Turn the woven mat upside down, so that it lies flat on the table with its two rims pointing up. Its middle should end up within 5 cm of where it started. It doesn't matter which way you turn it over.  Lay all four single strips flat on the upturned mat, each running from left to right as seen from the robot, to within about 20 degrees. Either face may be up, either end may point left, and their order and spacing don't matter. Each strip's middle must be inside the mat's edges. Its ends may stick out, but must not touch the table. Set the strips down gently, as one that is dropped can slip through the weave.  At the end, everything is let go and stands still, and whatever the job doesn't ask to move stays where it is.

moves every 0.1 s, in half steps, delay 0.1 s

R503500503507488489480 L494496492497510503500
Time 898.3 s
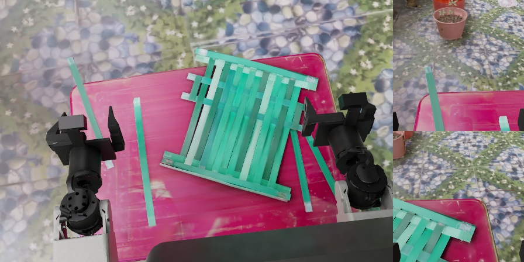C575 R568719328491541591600501510089e579702170 L446715320491535593599498511089e468704162

R502496509518478480480 L490492482495522504500
R506500511520472474491 L474486475495526507500
R509506508517474473500 L470486470494526508500
R506500511518472475500 L479488468492528506500
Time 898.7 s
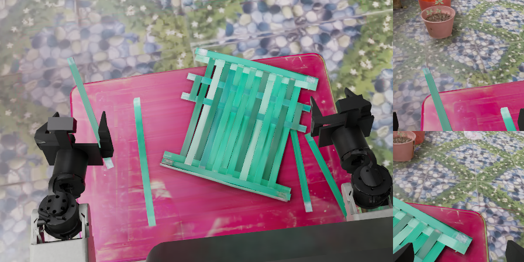C575 R568719330482533593597487523069e590701171 L442713317502538593600501497089e457703160

R507498512520472474500 L480486470494528505500
R507502512520472474500 L478486469492526506500
R507500515520472474500 L480488470492526506500
R504500515518472475500 L484488471494528505500
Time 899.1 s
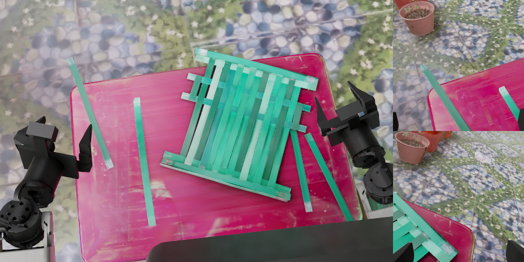C575 R570720331470525592587467537069e606699175 L437710312518542589598505478089e440698156

R504496517518472475500 L483490473494528505500
R505496519521472475500 L483492475494528505500
R505496516521472475500 L484494477492526506500
R507498518518472475500 L485494476492526506500
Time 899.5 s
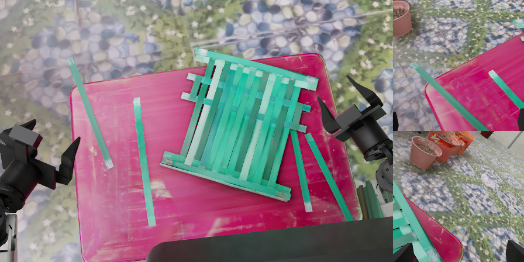C575 R571720334457520588571447547069e618696181 L433707307533547582591507460089e424691155

R505498516518472475500 L488494476494528505500
R505496519520472474500 L488496479494528505500
R507496518521472475500 L488498482492526506500
R505496516521470475500 L489496483492526506500
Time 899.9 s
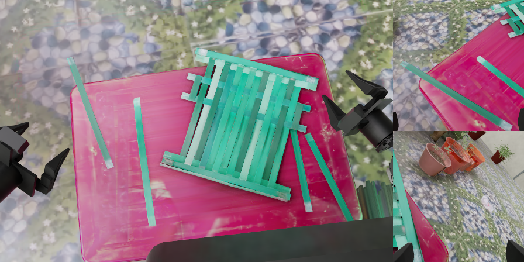C575 R572721336444518581551430550069e629692188 L430705304545552572582508443089e411684156

R507498518518472475500 L490494482494526505500
R507498518518472475500 L490496482494526505500
R507496518521472475500 L492498484493528504500
R505498516521472475500 L493498485493528504500
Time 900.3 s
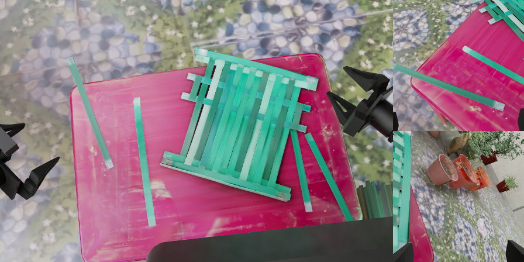C575 R574722338432519571527417548069e637689197 L428704301556557561569508428089e399677159

R505498516519472476500 L490496488494526505500e456472525
R505498516519472476500 L493496488494526505500e462474526
R507498518521474475500 L492496491494526505500
R504498515521474475500 L491496492495526507500
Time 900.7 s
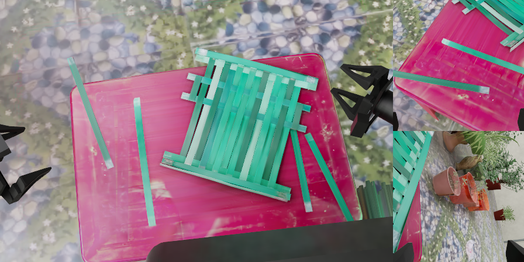C575 R575724340423523559503408540069e642686205 L426703298564561546555505416089e390671164

R502500512519472476500e536470553 L492494491495528507500
R503502510519472476500e543464556 L497498490494528505500
R509502511520472474500 L497500490492526506500
R507504512518476478500 L495496491494526505500
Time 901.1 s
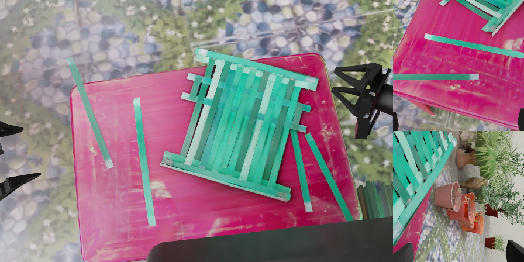C575 R574727340417530547480405526069e648681214 L424703296569566531538504407089e382664170

R501508507513480484500e528470544 L496496493495526504500
R497508503505488491500e530464537 L499498496497516503500
R505508503502494493500 L500498497497510503500
R511500514 L503500495496510501500
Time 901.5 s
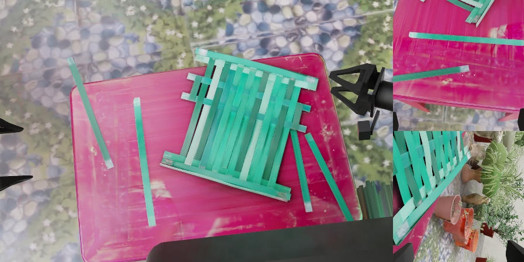C575 R574730340415535539469406517069e652677221 L423702295570569519524503403089e376659176

R501506507e512484518 L502502493497512500500
R497508503e516480520 L501498494498512501500
R500510500 L502498496496510501500
R506498511 L505502496497508500500
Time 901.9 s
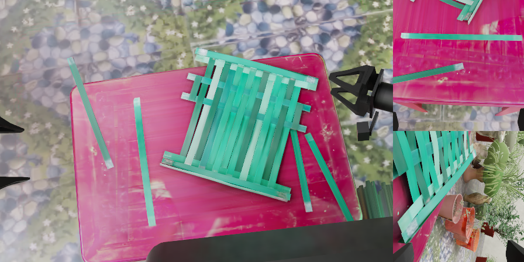C575 R574733340415535539469406516069e654675223 L423702294570570513517501402089e374657179

R499492508 L503500497
R497494503e508488509 L502502496
R498496501e509488508 L505504493
R501492504 L506504495
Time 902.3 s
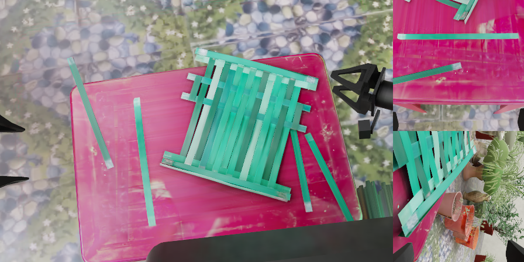C575 R575733341415535540469406516069e654674224 L422701295570570511515501401089e373656181

R500494503 L505502496
R498496504 L503500497
hold
hold
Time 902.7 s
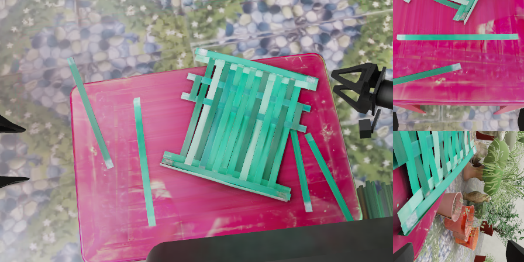C575 R575732342415535540468406515069e655673224 L423701294570570511515501401089e373656181

hold
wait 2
R496514501
R491526505
R488534507
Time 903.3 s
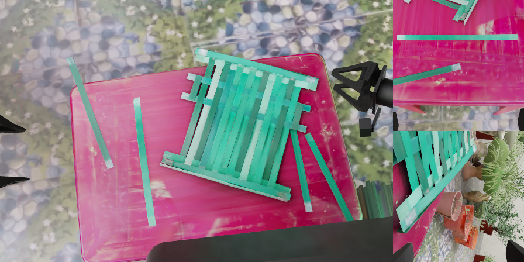C575 R575733343416535540468407515069e654674225 L423701294571570511515501401089e373656181

R481534505e488512517
R484528505e495504519
R492518509
R500510516
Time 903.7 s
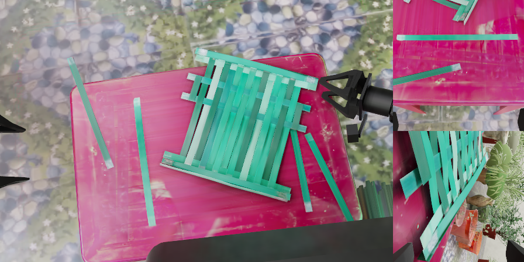C575 R571741341415536538468407516069e651677227 L423701294571570511515501401089e373656181

R492512512
R485516507
R484514505e495502517
R481512505e500498518
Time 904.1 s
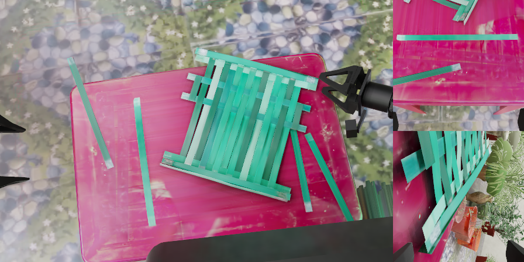C575 R571743344415535540468406515069e650678229 L423701294571570511515501401089e373656181

R483504511
R486502514
R480502514
R473502511
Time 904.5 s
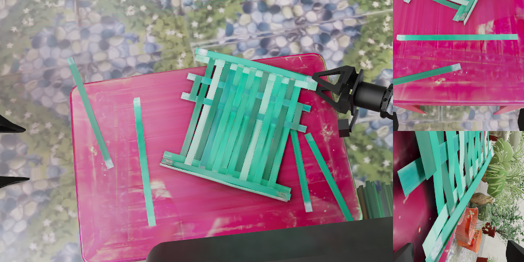C575 R568744346415535540468406515069e649679232 L423701294571570511515501401089e373656181

R472500513
R482500507500500500491e497500513
R490500503501500502491e502496509
R498498501500500500495
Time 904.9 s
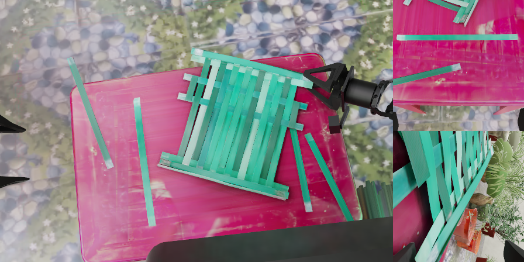C575 R563745347415535539468406515063e647681234 L423701294571570511515501401089e373656181

R504498502
R504496505
hold
R503500500502500499460
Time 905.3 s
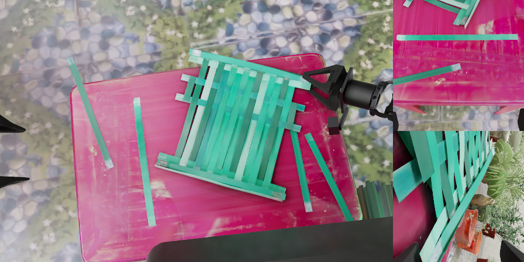C575 R563745347415535539468406516060e647680234 L423701294571570511515501401089e373656181

R505500496500500500460
R506500495500500500460
R509500495500500500475
R506500495500500500493
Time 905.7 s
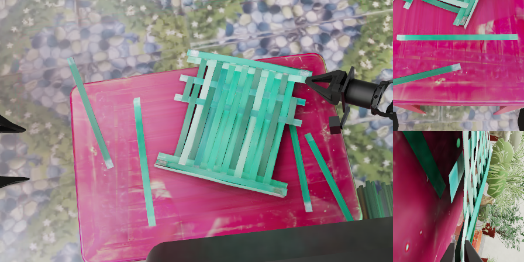C575 R564745347415535540468406515006e647680234 L423701294571570511515501401089e373656181

R508506494
R505510491e510490502
R504510492e508490504
R506484495
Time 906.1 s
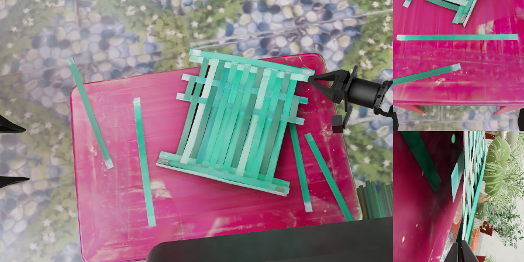C575 R565744347415534541470406515003e649678234 L423701294571570511515501401089e373656181

R505460496
R506432492
R506410495
R506404492
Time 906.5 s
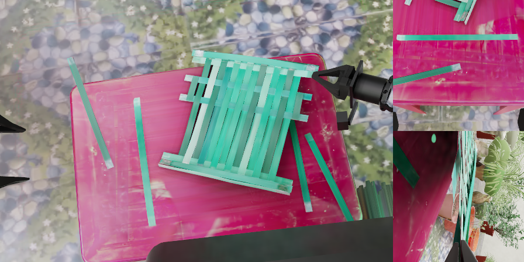C575 R566734347416535540468406516002e653673234 L423701294571570511515501401089e373656181

R506404492
R502446490
R499484493
R495504494
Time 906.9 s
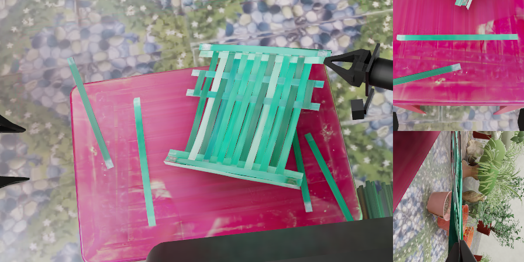C575 R567718348416536541467407514001e660664234 L423701294571570511515501401089e373656181

R495508491
R496504495
R496504495
hold
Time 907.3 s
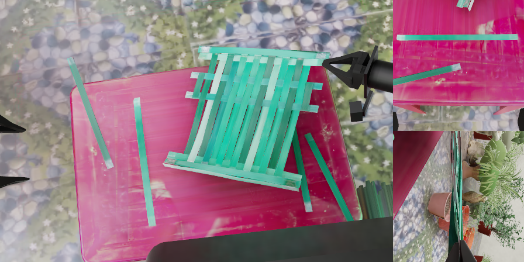C575 R566719347416536540467407515001e660664234 L423701294571570511515501401089e373656181

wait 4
R499500498484506503499
R500500497470512504499
R501496494465514505499
R496486493467514507499
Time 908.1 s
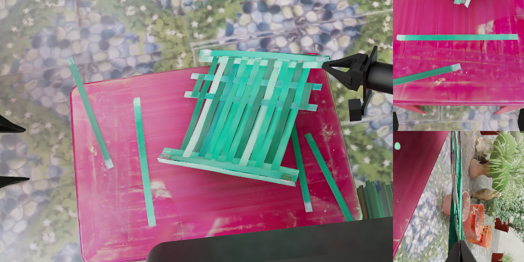C575 R567721346417540539471410531001e660664234 L423701294571570511515501401089e373656181

R497484490467514504499
R497482487467516504499
R495482484468516505499
R493484482467516507499
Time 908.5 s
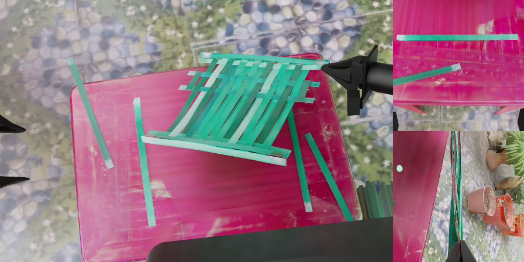C575 R565718344420546538481420556001e662660234 L423701294571570511515501401089e373656181

R493490475467516507499
R491492474468516508499
R492494471468518508499
R490498469468518508499
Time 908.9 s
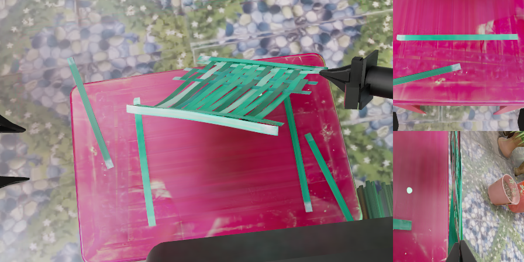C575 R564716339422550537495435576001e664657233 L423701294571570511515501401089e373656181

R489502465470518511499
R488504463469518512499
R488510460467516514499
R486510460469514515499e499506477
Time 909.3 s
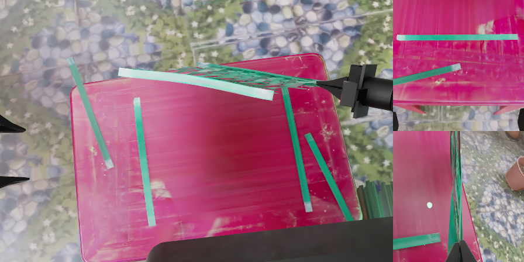C575 R562717333423552537512455588001e666656230 L423701294571570511515501401089e373656181

R487514459470514517499e497512474
R483520454470514520499
R478524451468510521499
R480524450468510521499
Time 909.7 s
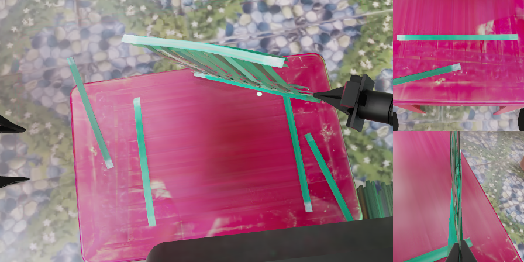C575 R560719327421549535527477593002e665657226 L423701294571570511515501401089e373656181

R481512454468508521499
R481508451466506522499
R482500455468504524499
R482498458469502522499
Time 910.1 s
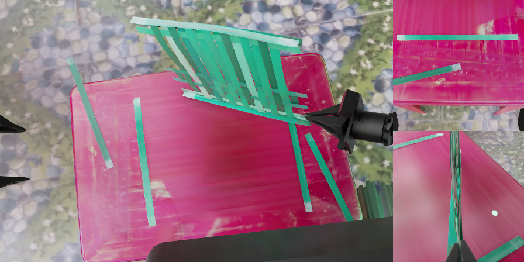C575 R556722317415544529535505594002e665659222 L423701294571570511515501401089e373656181

R481502454467500519499
R483502457467500519499
R483502457466500515499
R483502457462500510499
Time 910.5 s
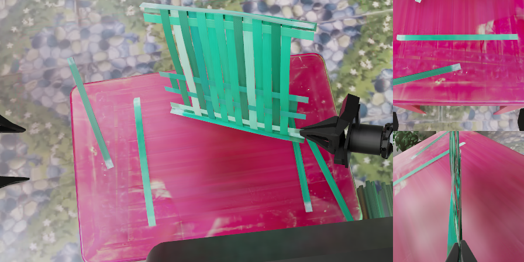C575 R552722309410538522534532588002e664660219 L423701294571570511515501401089e373656181

R484502459461498506499
R482496458462498508499
R484496461462498508499
R482496463462498508499
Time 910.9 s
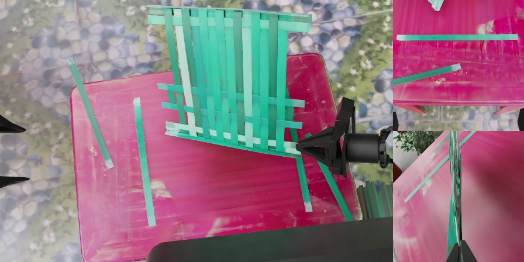C575 R550723302408538512534557575002e664660218 L423701294571570511515501401089e373656181

R485496466463500505499e491514489
R485496469461502503499e491516489
R485496469461502503499
R486496473463502502499
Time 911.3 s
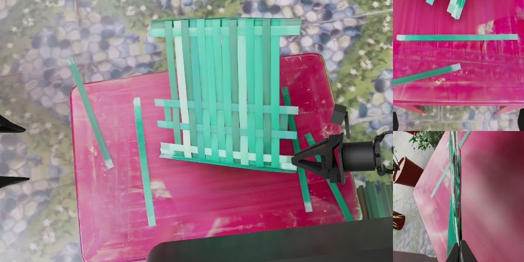C575 R548724295408538502533577555002e663662217 L423701294571570511515501401089e373656181

R488492479463504502499
R488488482464506501499
R493488488478504502499
R494486489478504502499e510484515
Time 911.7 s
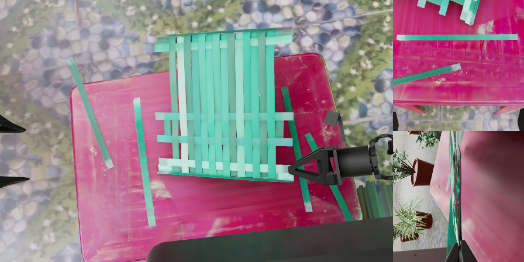C575 R546724291408539496536588532002e662663216 L423701294571570511515501401089e373656181

R494486489469508500499e513478523
R498492494469508497499
R501498504474508500499
R498502504480508501499e505490522
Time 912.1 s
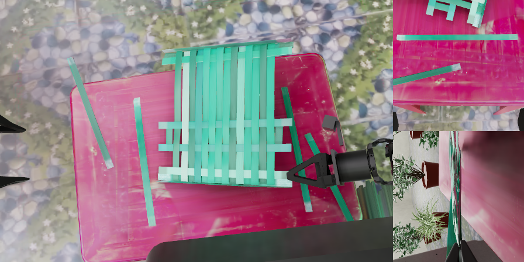C575 R545724288408539493538592510002e663661218 L423701294571570511515501401089e373656181

R497500503488504502499e508488522
R502496509
R505490516
R502492509
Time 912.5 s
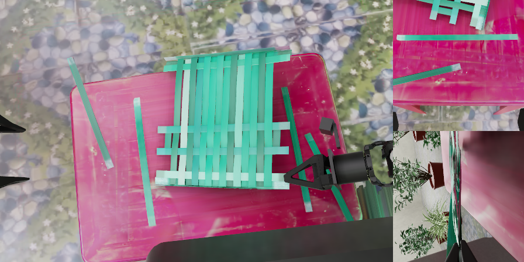C575 R544724287408537492537593501002e664661220 L423701294571570511515501401089e373656181

R501494504
R501494504
R499494506
R500496503
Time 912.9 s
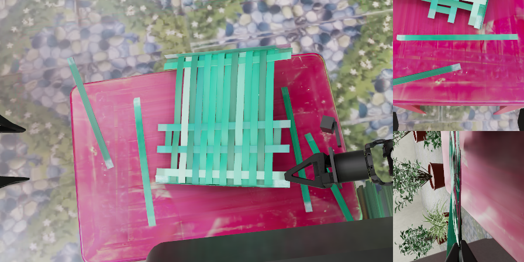C575 R544724287407537492537593502002e664661220 L423701294571570511515501401089e373656181

hold
hold
R501526502
R503552500
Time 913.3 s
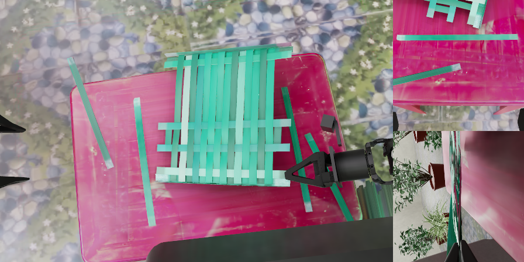C575 R544723288407537492537593502002e664661220 L423701294571570511515501401089e373656181

R507568502
R507572496e487520513
R514574499e492510519
R521568506504498492499
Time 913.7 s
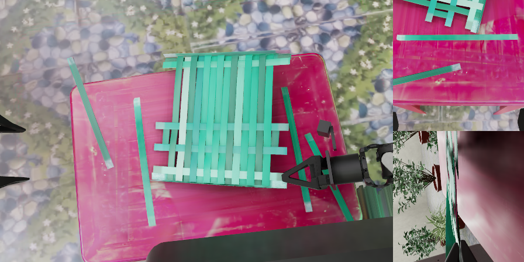C575 R544734288406533493533594501001e661666220 L423701294571570511515501401089e373656181

R520556512504498492499
R515554503502500493499
R510542500e499502514
R510536497499500493498e502494519
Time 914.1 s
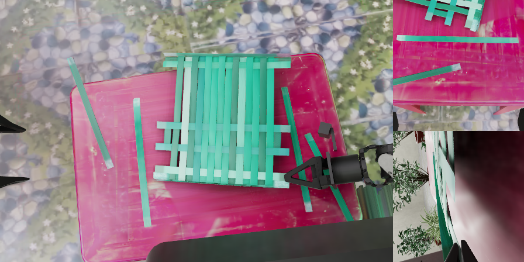C575 R547742289406533493533594503002e659668222 L423701294571570511515501401089e373656181

R510520502499498493540
R513512507502498493540
R507508502500500497531
R500504497499500498511
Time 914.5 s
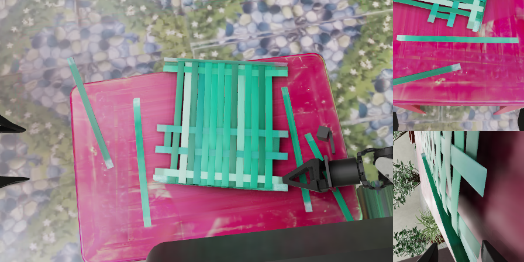C575 R548746289407536493536593503037e659667224 L423701294571570511515501401089e373656181

R499504496
R499504496
hold
hold
R499502498500502484500
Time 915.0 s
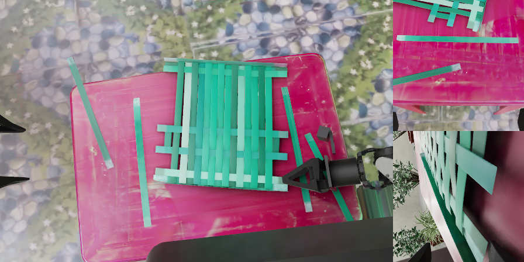C575 R548746289407537493537593503043e659667224 L423701294571570511515501401089e373656181

R499504498502504467500
R499500498505502462500
R499498498504504463500
R499500498502504465500
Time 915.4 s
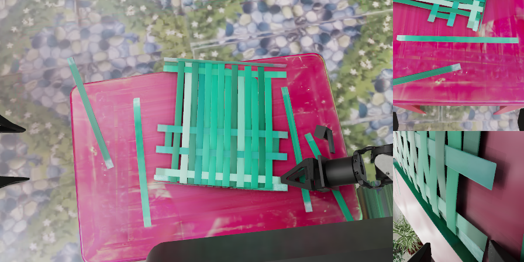C575 R549748289418557496557582503043e661665225 L423701294571570511515501401089e373656181

R499500498502504465500e505490516
R507498499501502476500e508486516
R516494507501500486500
R526486507
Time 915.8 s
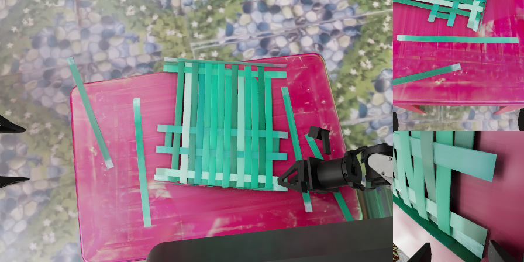C575 R549748288431573498573569502043e662663227 L423701294571570511515501401089e373656181

R534482503
R535458505
R533438502
R520458496
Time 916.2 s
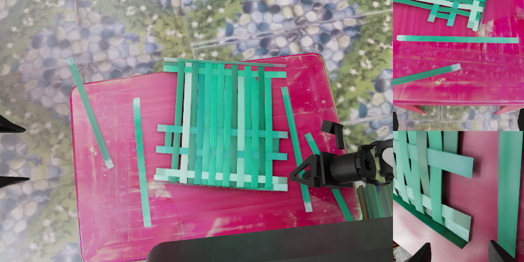C575 R555743290433574498574567501043e666656228 L423701294571570511515501401089e373656181

R510488497
R499502496
R496504493
R499502496
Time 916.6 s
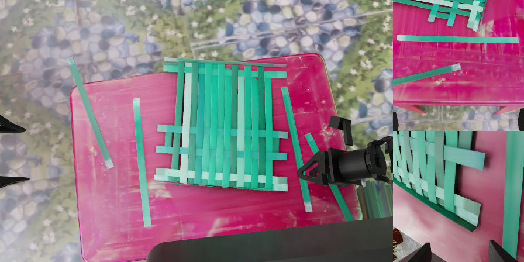C575 R557738291433574498574567502043e668651228 L423701294571570511515501401089e373656181

hold
hold
hold
hold
R499490508505500496500 L506512511503510503460
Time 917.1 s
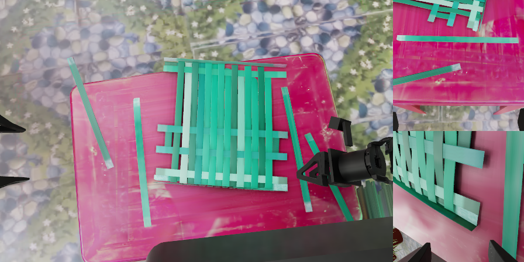C575 R557738290433574498574567502043e668651228 L423701294571570511515501401089e373656181

R499488508 L507516515504514505460
R501482517505502493500 L505512525505518509472
R499484511 L498502530508518509493
R500486526510502490500 L500506528506518508500
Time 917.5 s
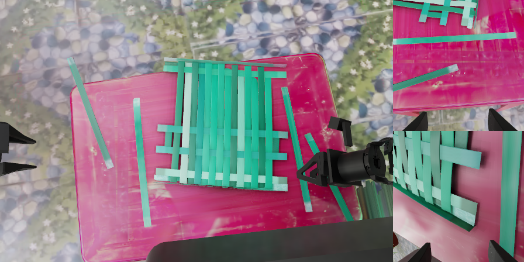C575 R557738291436577500577564502043e668651228 L426706296570572504504502400045e371655186

R501492523508500491500 L502510532506518508500
R496486529513500487500 L509522542509526511500
R495490535516502482500 L515528553512534511500
R492490540519502479500 L520536566514542514500e528560598
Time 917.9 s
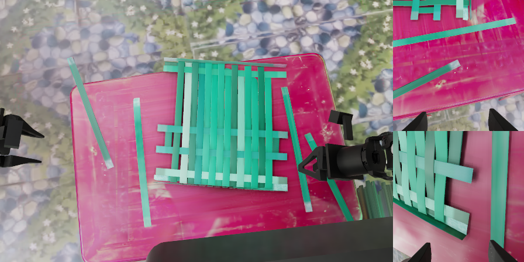C575 R558737295444583505583556506043e668652229 L427709299566575497491504400046e371656195

R490492539519502479500 L527546574515550516500e538568613
R492492538519502479500 L533554582515558519500e544570627
R492496532518502480500 L538560591516564520500e548566641
R492498528516502479500 L540564599519568523500e553560653
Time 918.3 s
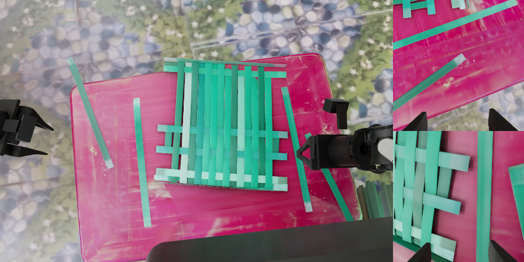C575 R558736302459589518591540511043e664657231 L429715304561578490475507403046e374662204

R492498528516502479500 L543570607520574525500e557554662
R489498527518502480500 L545572613521580526500e562548671
R492500525519502479500 L547574614523582528500e563538673
R491502520518502480500 L546574617521586529500e565530674
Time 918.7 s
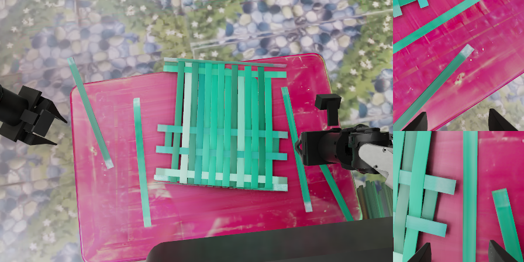C575 R559738307475592529597522513043e660664233 L432722311554582482456509411046e378667216

R491504515518502480500 L544570614522588531500e562520671
R493506513518502480500 L540566609522590531500e560510665
R492502506510500490500 L533550594520574528500e544494640
R494502508e507476546 L527544587519574526500e538486629
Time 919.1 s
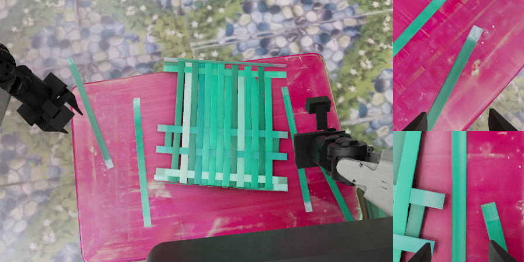C575 R558740308488591539599506514043e656670234 L436730318541587474433510426046e383670229

R500502513503502497500e509472546 L519536577519570526500e532480616
R509496524505502496500e509474539 L513526564516556520500e522474593
R508494522 L509520549513544516500e513472572
R505498516 L503514536509530511500e505472553
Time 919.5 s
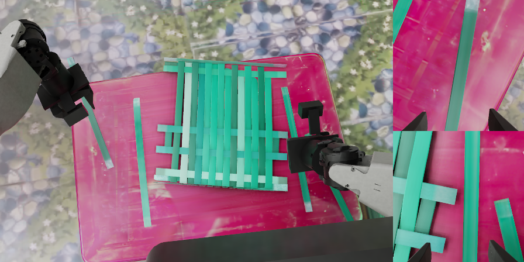C575 R555741308488591540599506515043e656667239 L439737325523593470413505450046e386669242

R505504506 L499506527508518506500
R504504505 L498500517505508503500
R503504503 L499506508
R501506504 L501514502e491476515
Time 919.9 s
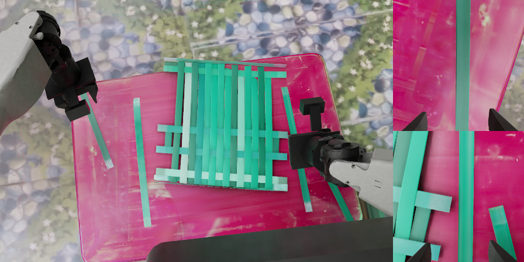C575 R556741309489591540599505515043e656667240 L439738330515595472408503461046e387665249

R503506503 L503518500e488472517
R501506502 L495506504
L487486519
L489490512
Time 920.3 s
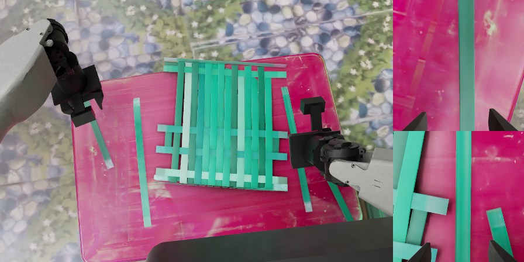C575 R557742310490591541599505514043e656667240 L441742328515594470407503463046e387663250

L496500501
hold
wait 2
R500520500500500500491 L493526501
R503542500500500500491 L483552501
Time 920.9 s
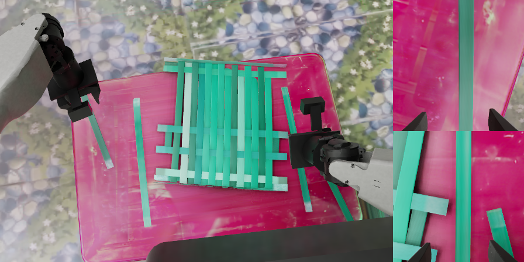C575 R557743310489591541599505514041e656668240 L439741330516595472408504462046e386663251

R502546496500502500495 L486556496
R500536497 L506548492
R497522500 L516530497e507502512
R500516503 L513520500e503494513
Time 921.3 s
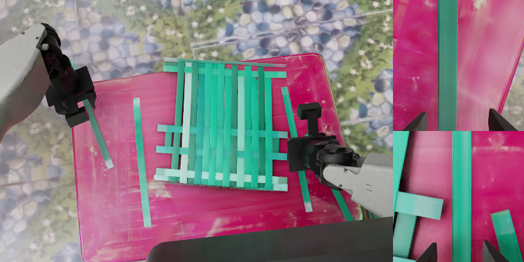C575 R557750310490591541599505514034e655670239 L436751330515595472408503461046e388665250

R501512502 L501508504
R500512500 L501506507
R499510498 L504510502
R499510498 L508510501
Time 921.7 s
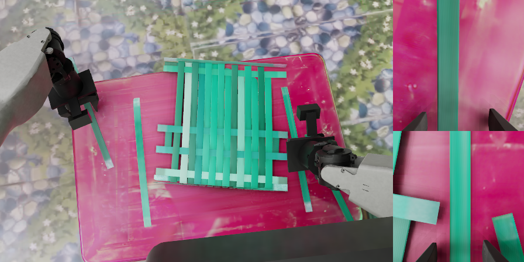C575 R557753310490590541599505514034e654671239 L436753330515595472408503461046e388664251

R499510498 L508510504
R499514498 L508512504e502494512
R499512498500500500475 L508510504502500499463e502492512
R499512498498500501475 L507508505502498499463
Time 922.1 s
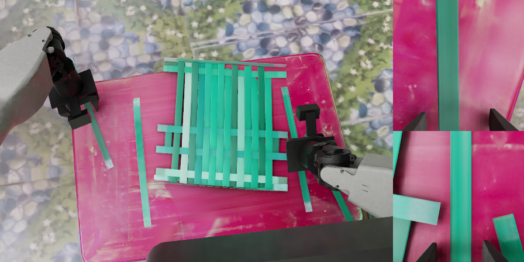C575 R556753310489590542599506514028e654671239 L436753330514595471407502462039e388664252

R507512499499502498488 L510510497500498497477
R513512500 L508508494
R516512500 L506508495
R516512500 L506506495
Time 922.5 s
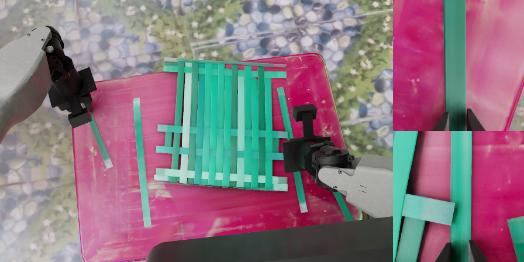C575 R555753310487590542599507515013e653672239 L436753331516595472408504461013e388663252

R514496499499502496505 L506492495500500500506
R513480500 L506476495
R511450501 L505444496
R507424502 L494420499e469454500
R502442506 L489442506e476464502
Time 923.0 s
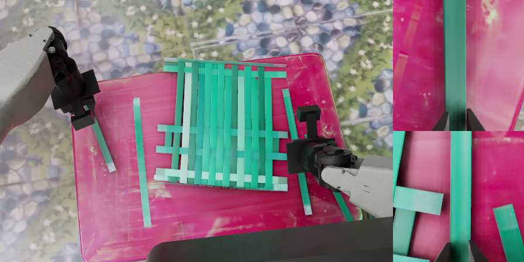C575 R557749308490591540599505513013e654670239 L439749328516594471408504461013e387662252

R502474509 L487468516
R505496503 L495490509
L501504494
L500502497
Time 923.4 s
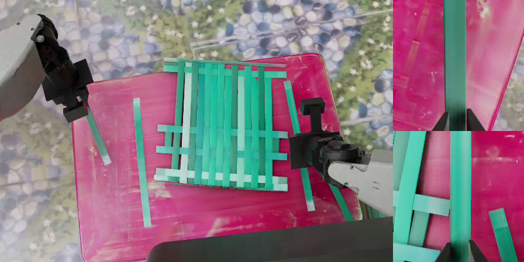C575 R556742310489590542599506513013e656668240 L437742330516595473408505461013e384657252

R503498503
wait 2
R489500509500488500500 L522500492500492500500
R475502517500474500500 L544502485500482500500
R466500531500470500500 L564504474499478498500
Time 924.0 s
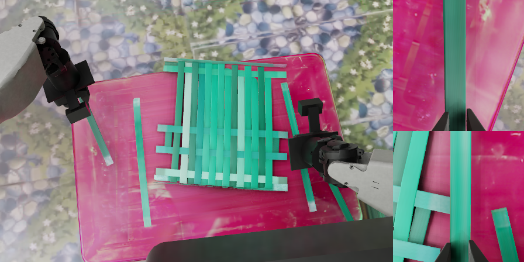C575 R555743310487591540598505519013e656668241 L439742330516595473410503457013e384658252

R462494539503470500500 L570506469499476498500
R456492538504470502500 L571502470500476497500
R458494534501470502500 L573500472500478497500
R459494536500470500500 L570500472499478498500
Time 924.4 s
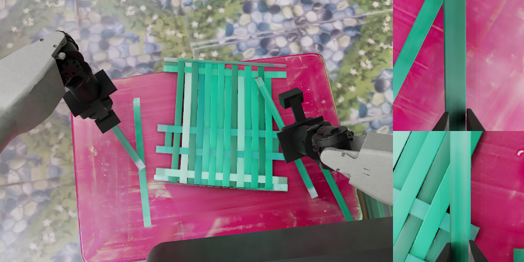C575 R548743315478591536591505541013e653669246 L451743324520595476419503442013e384661250

R459492538503470500500 L571500473500478497500
R458490540503472500500 L573498472500478497500
R458492537501472502500 L571498470499478498500
R456490538501470502500e479484563 L573498472500476497500
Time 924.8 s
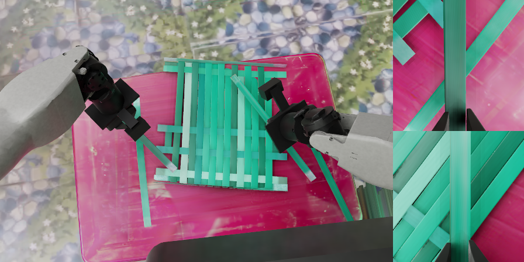C575 R540743321471591530580506560013e649670254 L464743319524595480430503429013e386664248

R459490538503470500500e480476570 L574498473500476497500
R457486545503466500500e477472576 L571498470499478498500
R453482554504464499500e471472578 L573498472500478497500e523536487
R452482555504464499500e466472579 L574498473500478497500e524538485
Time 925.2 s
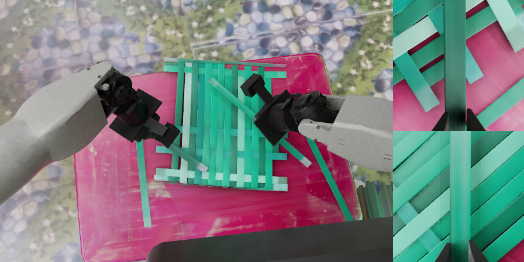C575 R533744324465591523566507575013e646667264 L478743314527595485444503417013e388668247

R451484553504466502500e465468577 L573504466500478497500
R452488549504466502500e462468577 L573506463499478498500
R452490549504466502500e461466576 L572504467500478500500
R451492550506468501500 L573502472502478499500
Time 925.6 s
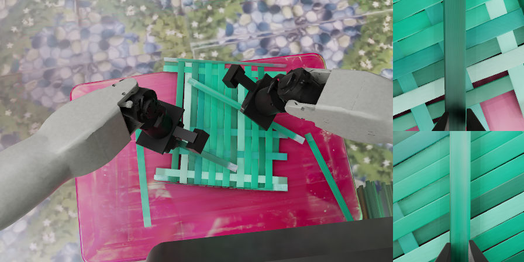C575 R526744330461591514547507588013e640662277 L491743309530595490459503409013e393675245

R451492550506468501500 L573502472500478497500
R458498540504468502500 L570508469499478498500
R466506531501470502500 L571512470500478500500
R476508525503470500500 L567516474500478497500
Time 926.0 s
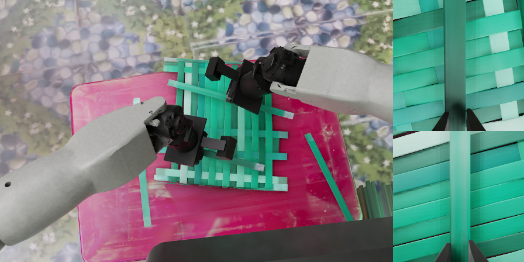C575 R518745337458590505526506596013e632658288 L504745304531595496475503403013e399682243

R481508521503470500500 L561518476500478497500e547550469
R484506515501476502500e478508511 L540522480499478498500e541546462
R489506514503484500500e483520498 L530524480499478498500
R493514501 L519522485499486498500
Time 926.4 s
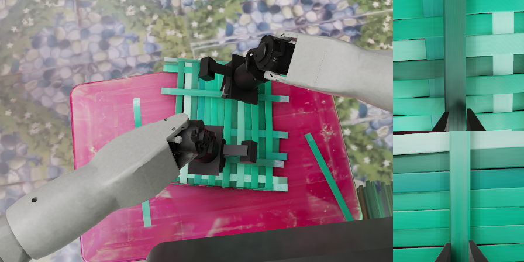C575 R515747341458591499507504600013e627656293 L513748301531595502491505401013e407690239

R500520487 L509516492
R498516488 L503512500
R496506498e497522487 L501508504
R496504498498500501514e498520488 L499504506500500500514e511512488
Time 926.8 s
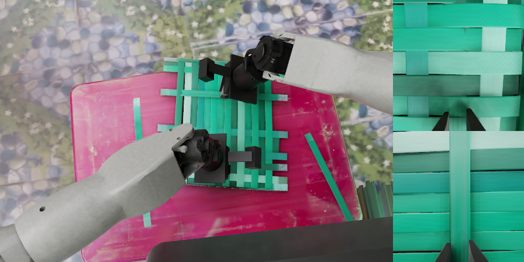C575 R515749340458591498505505600013e626658292 L515751298532595502495503400013e409693235

R496508493498500501513 L499504506500500500514e511510488
R500508490497500500509 L503504500500498500509
L505504491
L504502492
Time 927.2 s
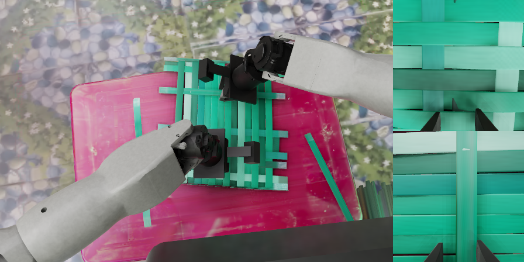C575 R515750340457590498505505600025e625660291 L515751301532595503496505400026e410694234

L500500500
R499486498 L498486501
R500474497 L500472500
R516450487500512500520 L480450501500512500520
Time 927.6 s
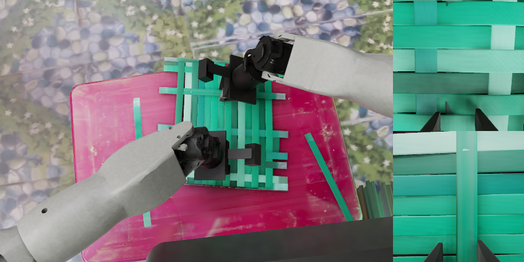C575 R515750340458591497505506600025e626660291 L516750299532595502496504400026e410693235

R531428478501524502520 L457434504502524499520
R557428459503532500511 L417426519503532500511e432446512
R579444436499536498500 L394430522503534500500e423438504
R585454415496536498500 L389438516503536500500
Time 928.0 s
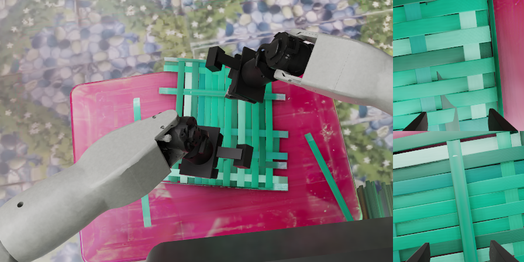C575 R520733337457590508524503597044e636658284 L508737299534594495477503403045e402686237

R587456414496536498500 L389442503498536501500
R556478442496522498500 L427462508501520502500
R524496473497506500500e525484483 L467484514
R502500496e504486507 L498496504
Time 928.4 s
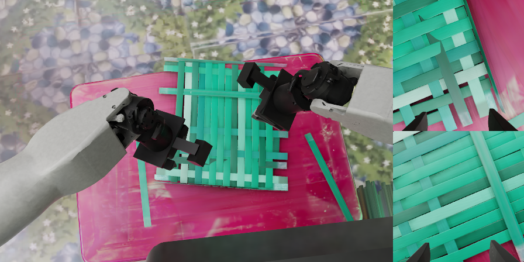C575 R532727323460590513542505591044e650657269 L490728300532594488459503409045e390675237

R499490508 L505502496
R500488513
R499492508
R500496503
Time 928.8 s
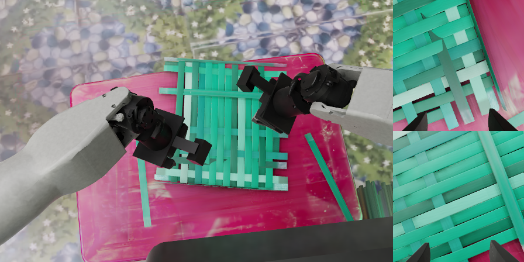C575 R532727322459591512541506591044e650656269 L490728300532594488459503409045e390675237

R500496503
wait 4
R517504486500510500500 L484506500499514498500
R534508472500520500500 L469512500499530498500
R550518451496522498500 L453518502497536500500
R553526436493520498500e542472453 L442518508498534501500
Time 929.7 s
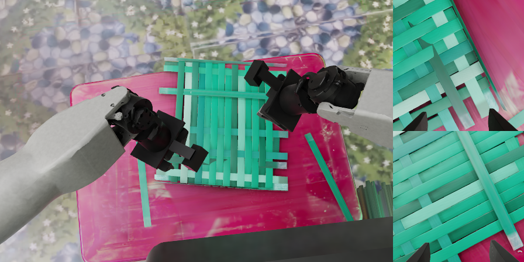C575 R536726323461590520550503586044e653655265 L489730298532593482446503416045e389674237

R553522439497522500500e543464457 L445514509500534500500
R555508453500522500500 L448514506500534500500
R555502463502522499500 L454514504497534500500
R555512450499522498500 L457514504497534500500
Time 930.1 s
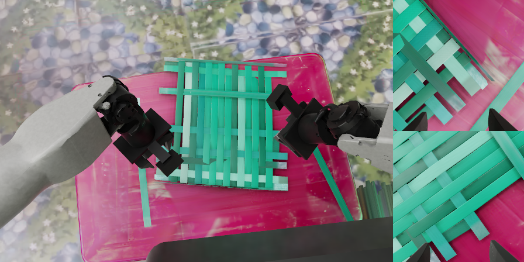C575 R546729313464590524563504578044e661650256 L480733299528592474426504433045e387671239

R553518439497522500500 L461512506500534500500
R555520437494520499500 L464510506500534500500e492474525
R557518443496520498500 L465512505498536501500e493472529
R555514447499522498500 L465506513500536500500
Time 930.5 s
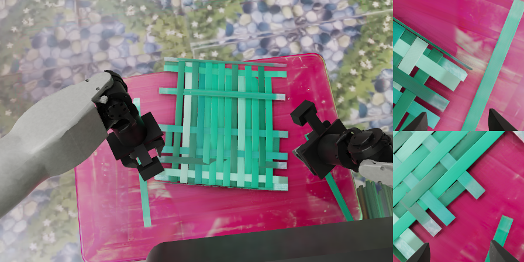C575 R556731304468590529574504567044e667644247 L475736297521591465411504455045e386669242

R553514444497522500500 L470504517502534499500
R553516441497522500500 L478510508499534498500
R555516445497522500500 L488516502497530500500e504480533
R554518446496522498500 L498516504499526498500e503476539
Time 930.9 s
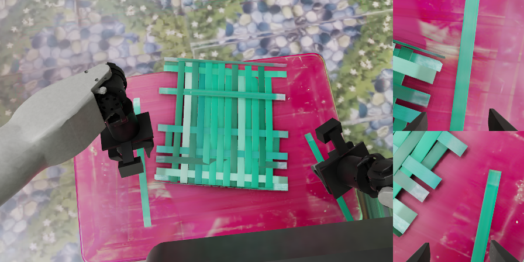C575 R566734295473590535584504554044e671638239 L469738298513591460403504478045e386666246

R535512464497514497500 L496504514503516500500
R527510470499510498500 L496496524
R526510471498512501500 L496504511
R528512467498512501500 L497510505e494478518
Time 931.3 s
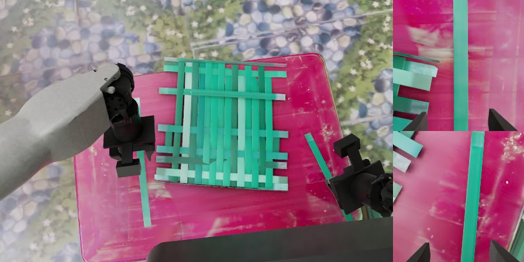C575 R573736289477590537589505545044e674633235 L469740299509591459401505488045e387663250

R527512473499508498500 L496510501e494474521
R513516481497504500500 L492502509
R505518491 L493492523
R504518492499502498500 L492500512
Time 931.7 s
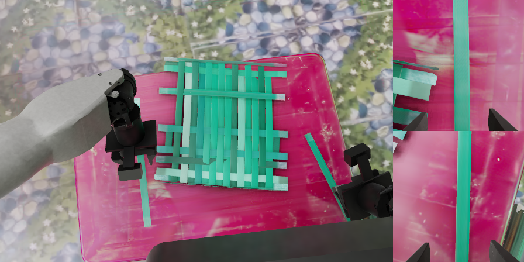C575 R577738285479590537592505540044e675631233 L470742298509590458401505489045e386661252

R501518492 L494504505e496484511
R501520492498502501500 L494504502e496482514
R502520493498504501500 L491502508
R504518492 L493496516
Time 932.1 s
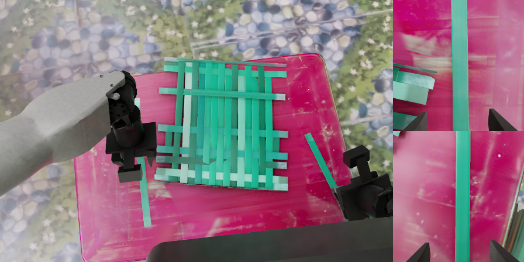C575 R577740284479590538592505539044e674632233 L470743297509590458401505489045e386660254

R500512490 L493500511
R499506493 L494500505
R499504496 L494500505
R499504496 L495500504
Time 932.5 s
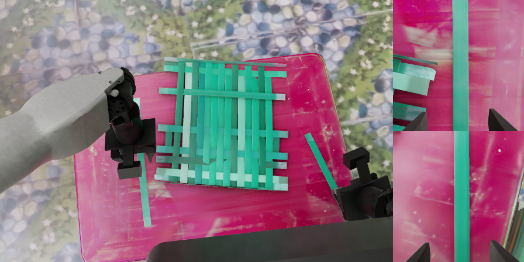C575 R578742284479590537592505538044e674633233 L469743298509591459401505488045e386659254

R499504496 L495500504
R499502496 L494500502
L497500503
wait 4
R501522502 L497520500500500500493
R501542504 L497542500500498500493
R498546501 L499544498
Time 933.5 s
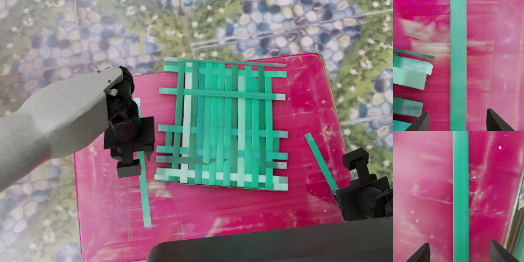C575 R578744284480591537593505538044e674634233 L468744300509591460401504487040e386659254

R494534499 L507538489
R496522501 L508524491
R498518501 L509518495
R498514501 L505514496
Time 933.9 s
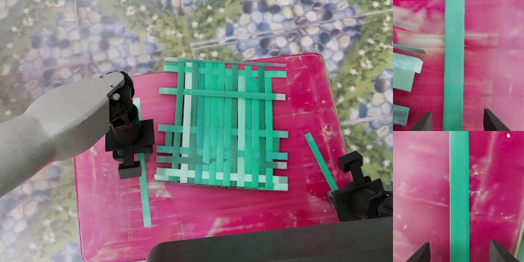C575 R578751284480591537593505538044e672638234 L468751300509591460401504486038e388662254

R497512500 L503514495
R497510500 L505514493e504498507
R498510501 L505514496e505498509
R498510501 L505510496
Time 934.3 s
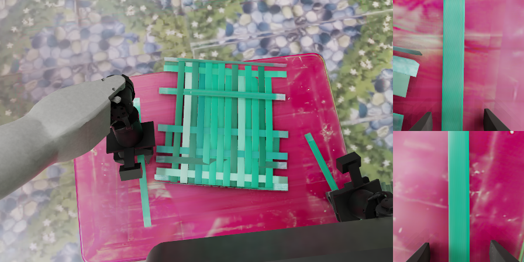C575 R578753284480591537593505537044e672640234 L468753300510591460401504486038e388662254

R498512501 L504510499
R498512501500500500464 L504510499499500498471
R497512500500500500464 L504510499499500498471
R505508496500500497478 L509506495499500498484
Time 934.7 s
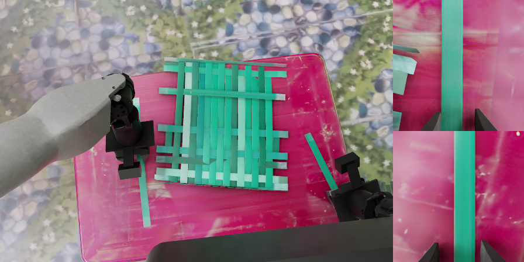C575 R576753283478590537592507538022e671640235 L467753300509591460401504487019e388662255

R517506502 L506504492
R517506505 L508504494
R515508503 L506504495
R515492503500502497505 L505488493500500500506
R517476505 L506472492
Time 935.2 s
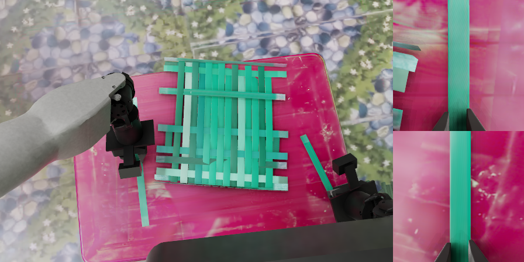C575 R575753283477590537592507538013e672640234 L468753301509591460401504487013e388662255

R511444504 L505444493
R507420502 L499422498
R499440508 L494446505
R506476511 L495478507
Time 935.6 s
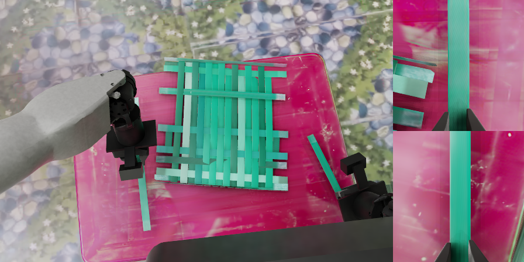C575 R577744282479591536592506538013e673634233 L469743299510591459401505487013e386659255

R502498506
L499506493
L501504494
hold
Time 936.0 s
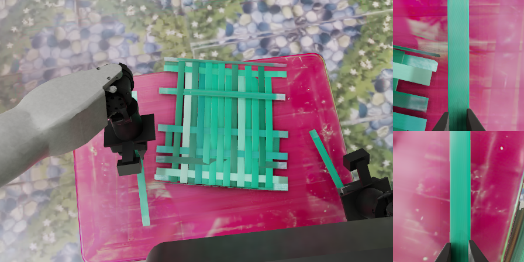C575 R577741283479590537592506538013e674633233 L469741300510591460401505487013e385657255

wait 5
R484500518500490500500 L511502501500488500500
R468502534500482500500 L524504504500476500500
R452502549503478500500 L535504505499472498500
R447498559503478500500 L542502510500472497500
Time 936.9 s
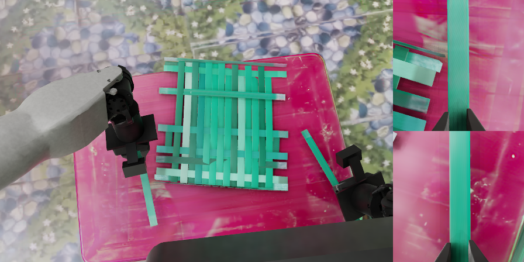C575 R574743286477591534589505545013e673636235 L471742300513591461403503476013e386658255

R444498558501478502500 L549500512500472497500
R446496560501478502500 L549498509499472498500
R447496559501476502500 L549498509499472498500
R447494559504476502500 L549498509502472499500
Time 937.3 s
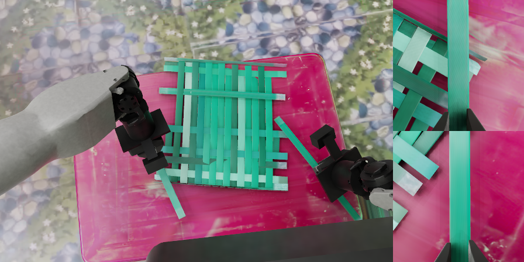C575 R564743296472591530580506559013e668644242 L479743302521591464410504457013e388661255

R447494559504478502500 L549498509502472499500
R447494556501478502500 L548498508500472497500
R447494559501478502500 L552496507500472497500
R447494561503478500500e464534545 L550496508500472497500
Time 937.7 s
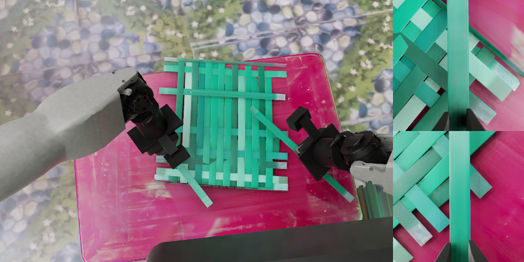C575 R554743306466591524569506572013e663650250 L487743304528591470421504438013e390664255

R448494560503478500500 L550494508500474497500
R446496554501478502500 L549496506500474497500
R447494559501478502500 L550496508500472497500e521530494
R447494559503478500500 L550498508500472497500e522532492
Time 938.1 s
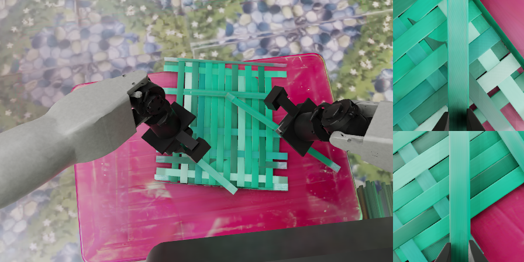C575 R545742318462591519557506582013e656656260 L495743307534591477436504424013e393667255

R447494559503478500500 L551502502500472497500
R447494559503478500500e456494572 L550502501499472498500
R447494559503478500500e453488575 L549502504499472498500
R445492565503476500500e448486576 L550502511502472499500
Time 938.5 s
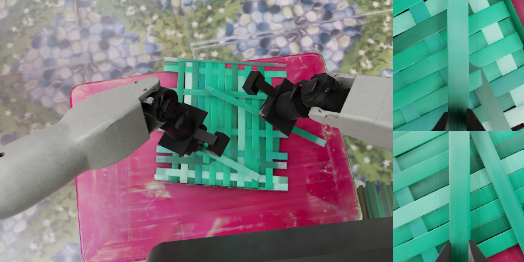C575 R536743326460591513544507590013e647658272 L504744308538591484454504412013e397673254

R441490574504476502500 L548506508500474497500
R440488572504478502500 L545510502500474497500
R445496563504478502500 L537514501500472497500
R446506557503478500500 L528516500499472498500
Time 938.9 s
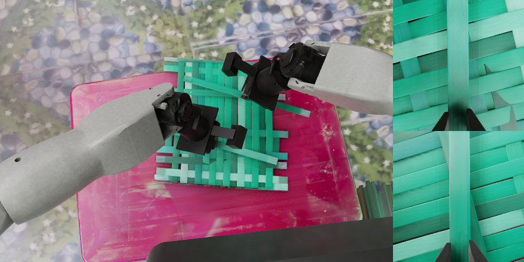C575 R525742339458591507529506596013e637656285 L511745310540591494472506404013e401678252

R452512549501478502500 L520516499499472498500
R454514545501476502500 L517514499499472498500
R467512535503478500500e453514525 L513512497499480498500
R476514527503480500500e462520513 L512510496499488498500
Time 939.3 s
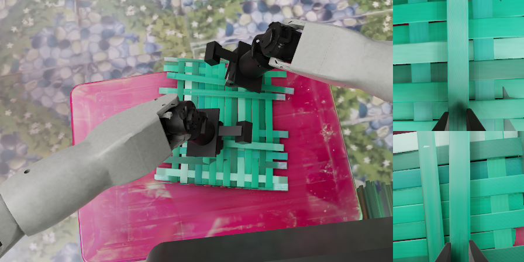C575 R517746348458591500512506599013e626655294 L514749311541591501492505400013e404683248

R485520507500488503500 L510506500
R496528495 L507504505e510512490
R499520493 L504502505e508510491
R500514497e496524488 L504504502
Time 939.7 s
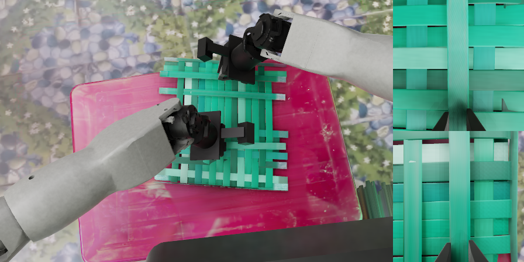C575 R514748351457590498506505600013e621658296 L515750311541591503496505400013e406686245

R500508497500498500514e497520487 L504502499500500500514
R500512490497500500513 L504500502502500499514
R501510489497498500509 L504498502502502499509
R499502496
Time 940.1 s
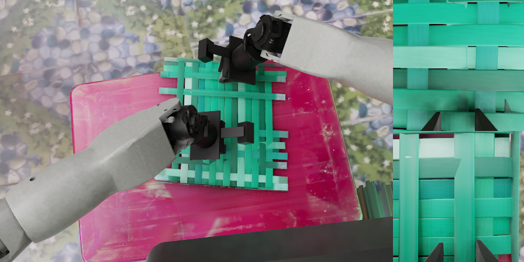C575 R514749351457590498505505600024e621660294 L515751311541591503497505400025e406686245

L503498503
hold
R500486497 L501484502
R500472497 L501470502
R511444501502500499520 L492440499500500500520
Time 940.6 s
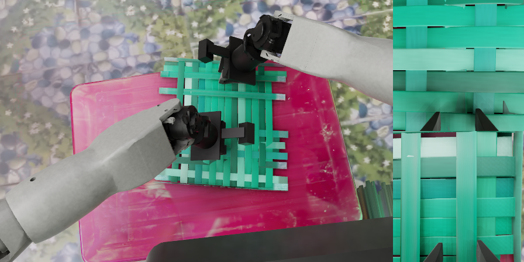C575 R514749350457590497505506600025e622659294 L516750310542591503496505400026e406686245

R521418504502500499520 L480418501500500500520
R537404514503502500511 L458410506503498500511
R550408521e552460488 L444414507
R537448511e534478488 L459452500
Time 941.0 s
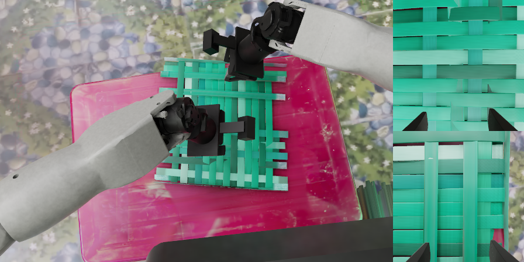C575 R518734350457590497504506600044e627654294 L513735310543590503495506400045e401682246

R519486505 L479486499
R503506495 L496500501
R498506494
hold
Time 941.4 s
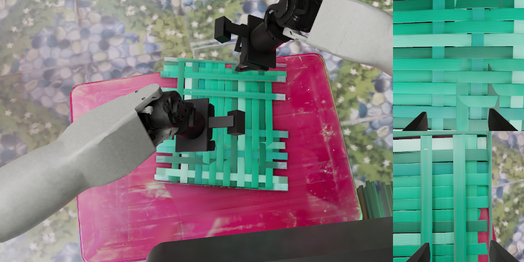C575 R522729352457590498506505600044e631651293 L509730311542591504496507400045e397678246

hold
hold
hold
hold
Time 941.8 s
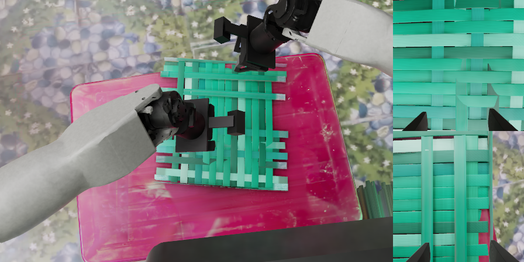C575 R522729352457590498506505600044e631651293 L509730311542591504496506400045e397678246

hold
hold
hold
hold
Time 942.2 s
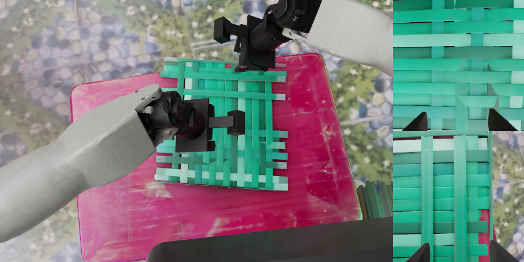C575 R522729352457590498506505600044e631651293 L509730311542591504496506400045e397678246

hold
hold
hold
hold
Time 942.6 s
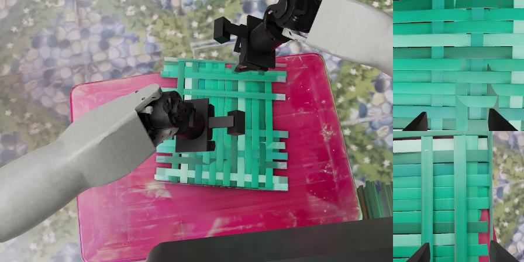C575 R522729352457590498506505600044e631651293 L509730311542591504496506400045e397678246

done
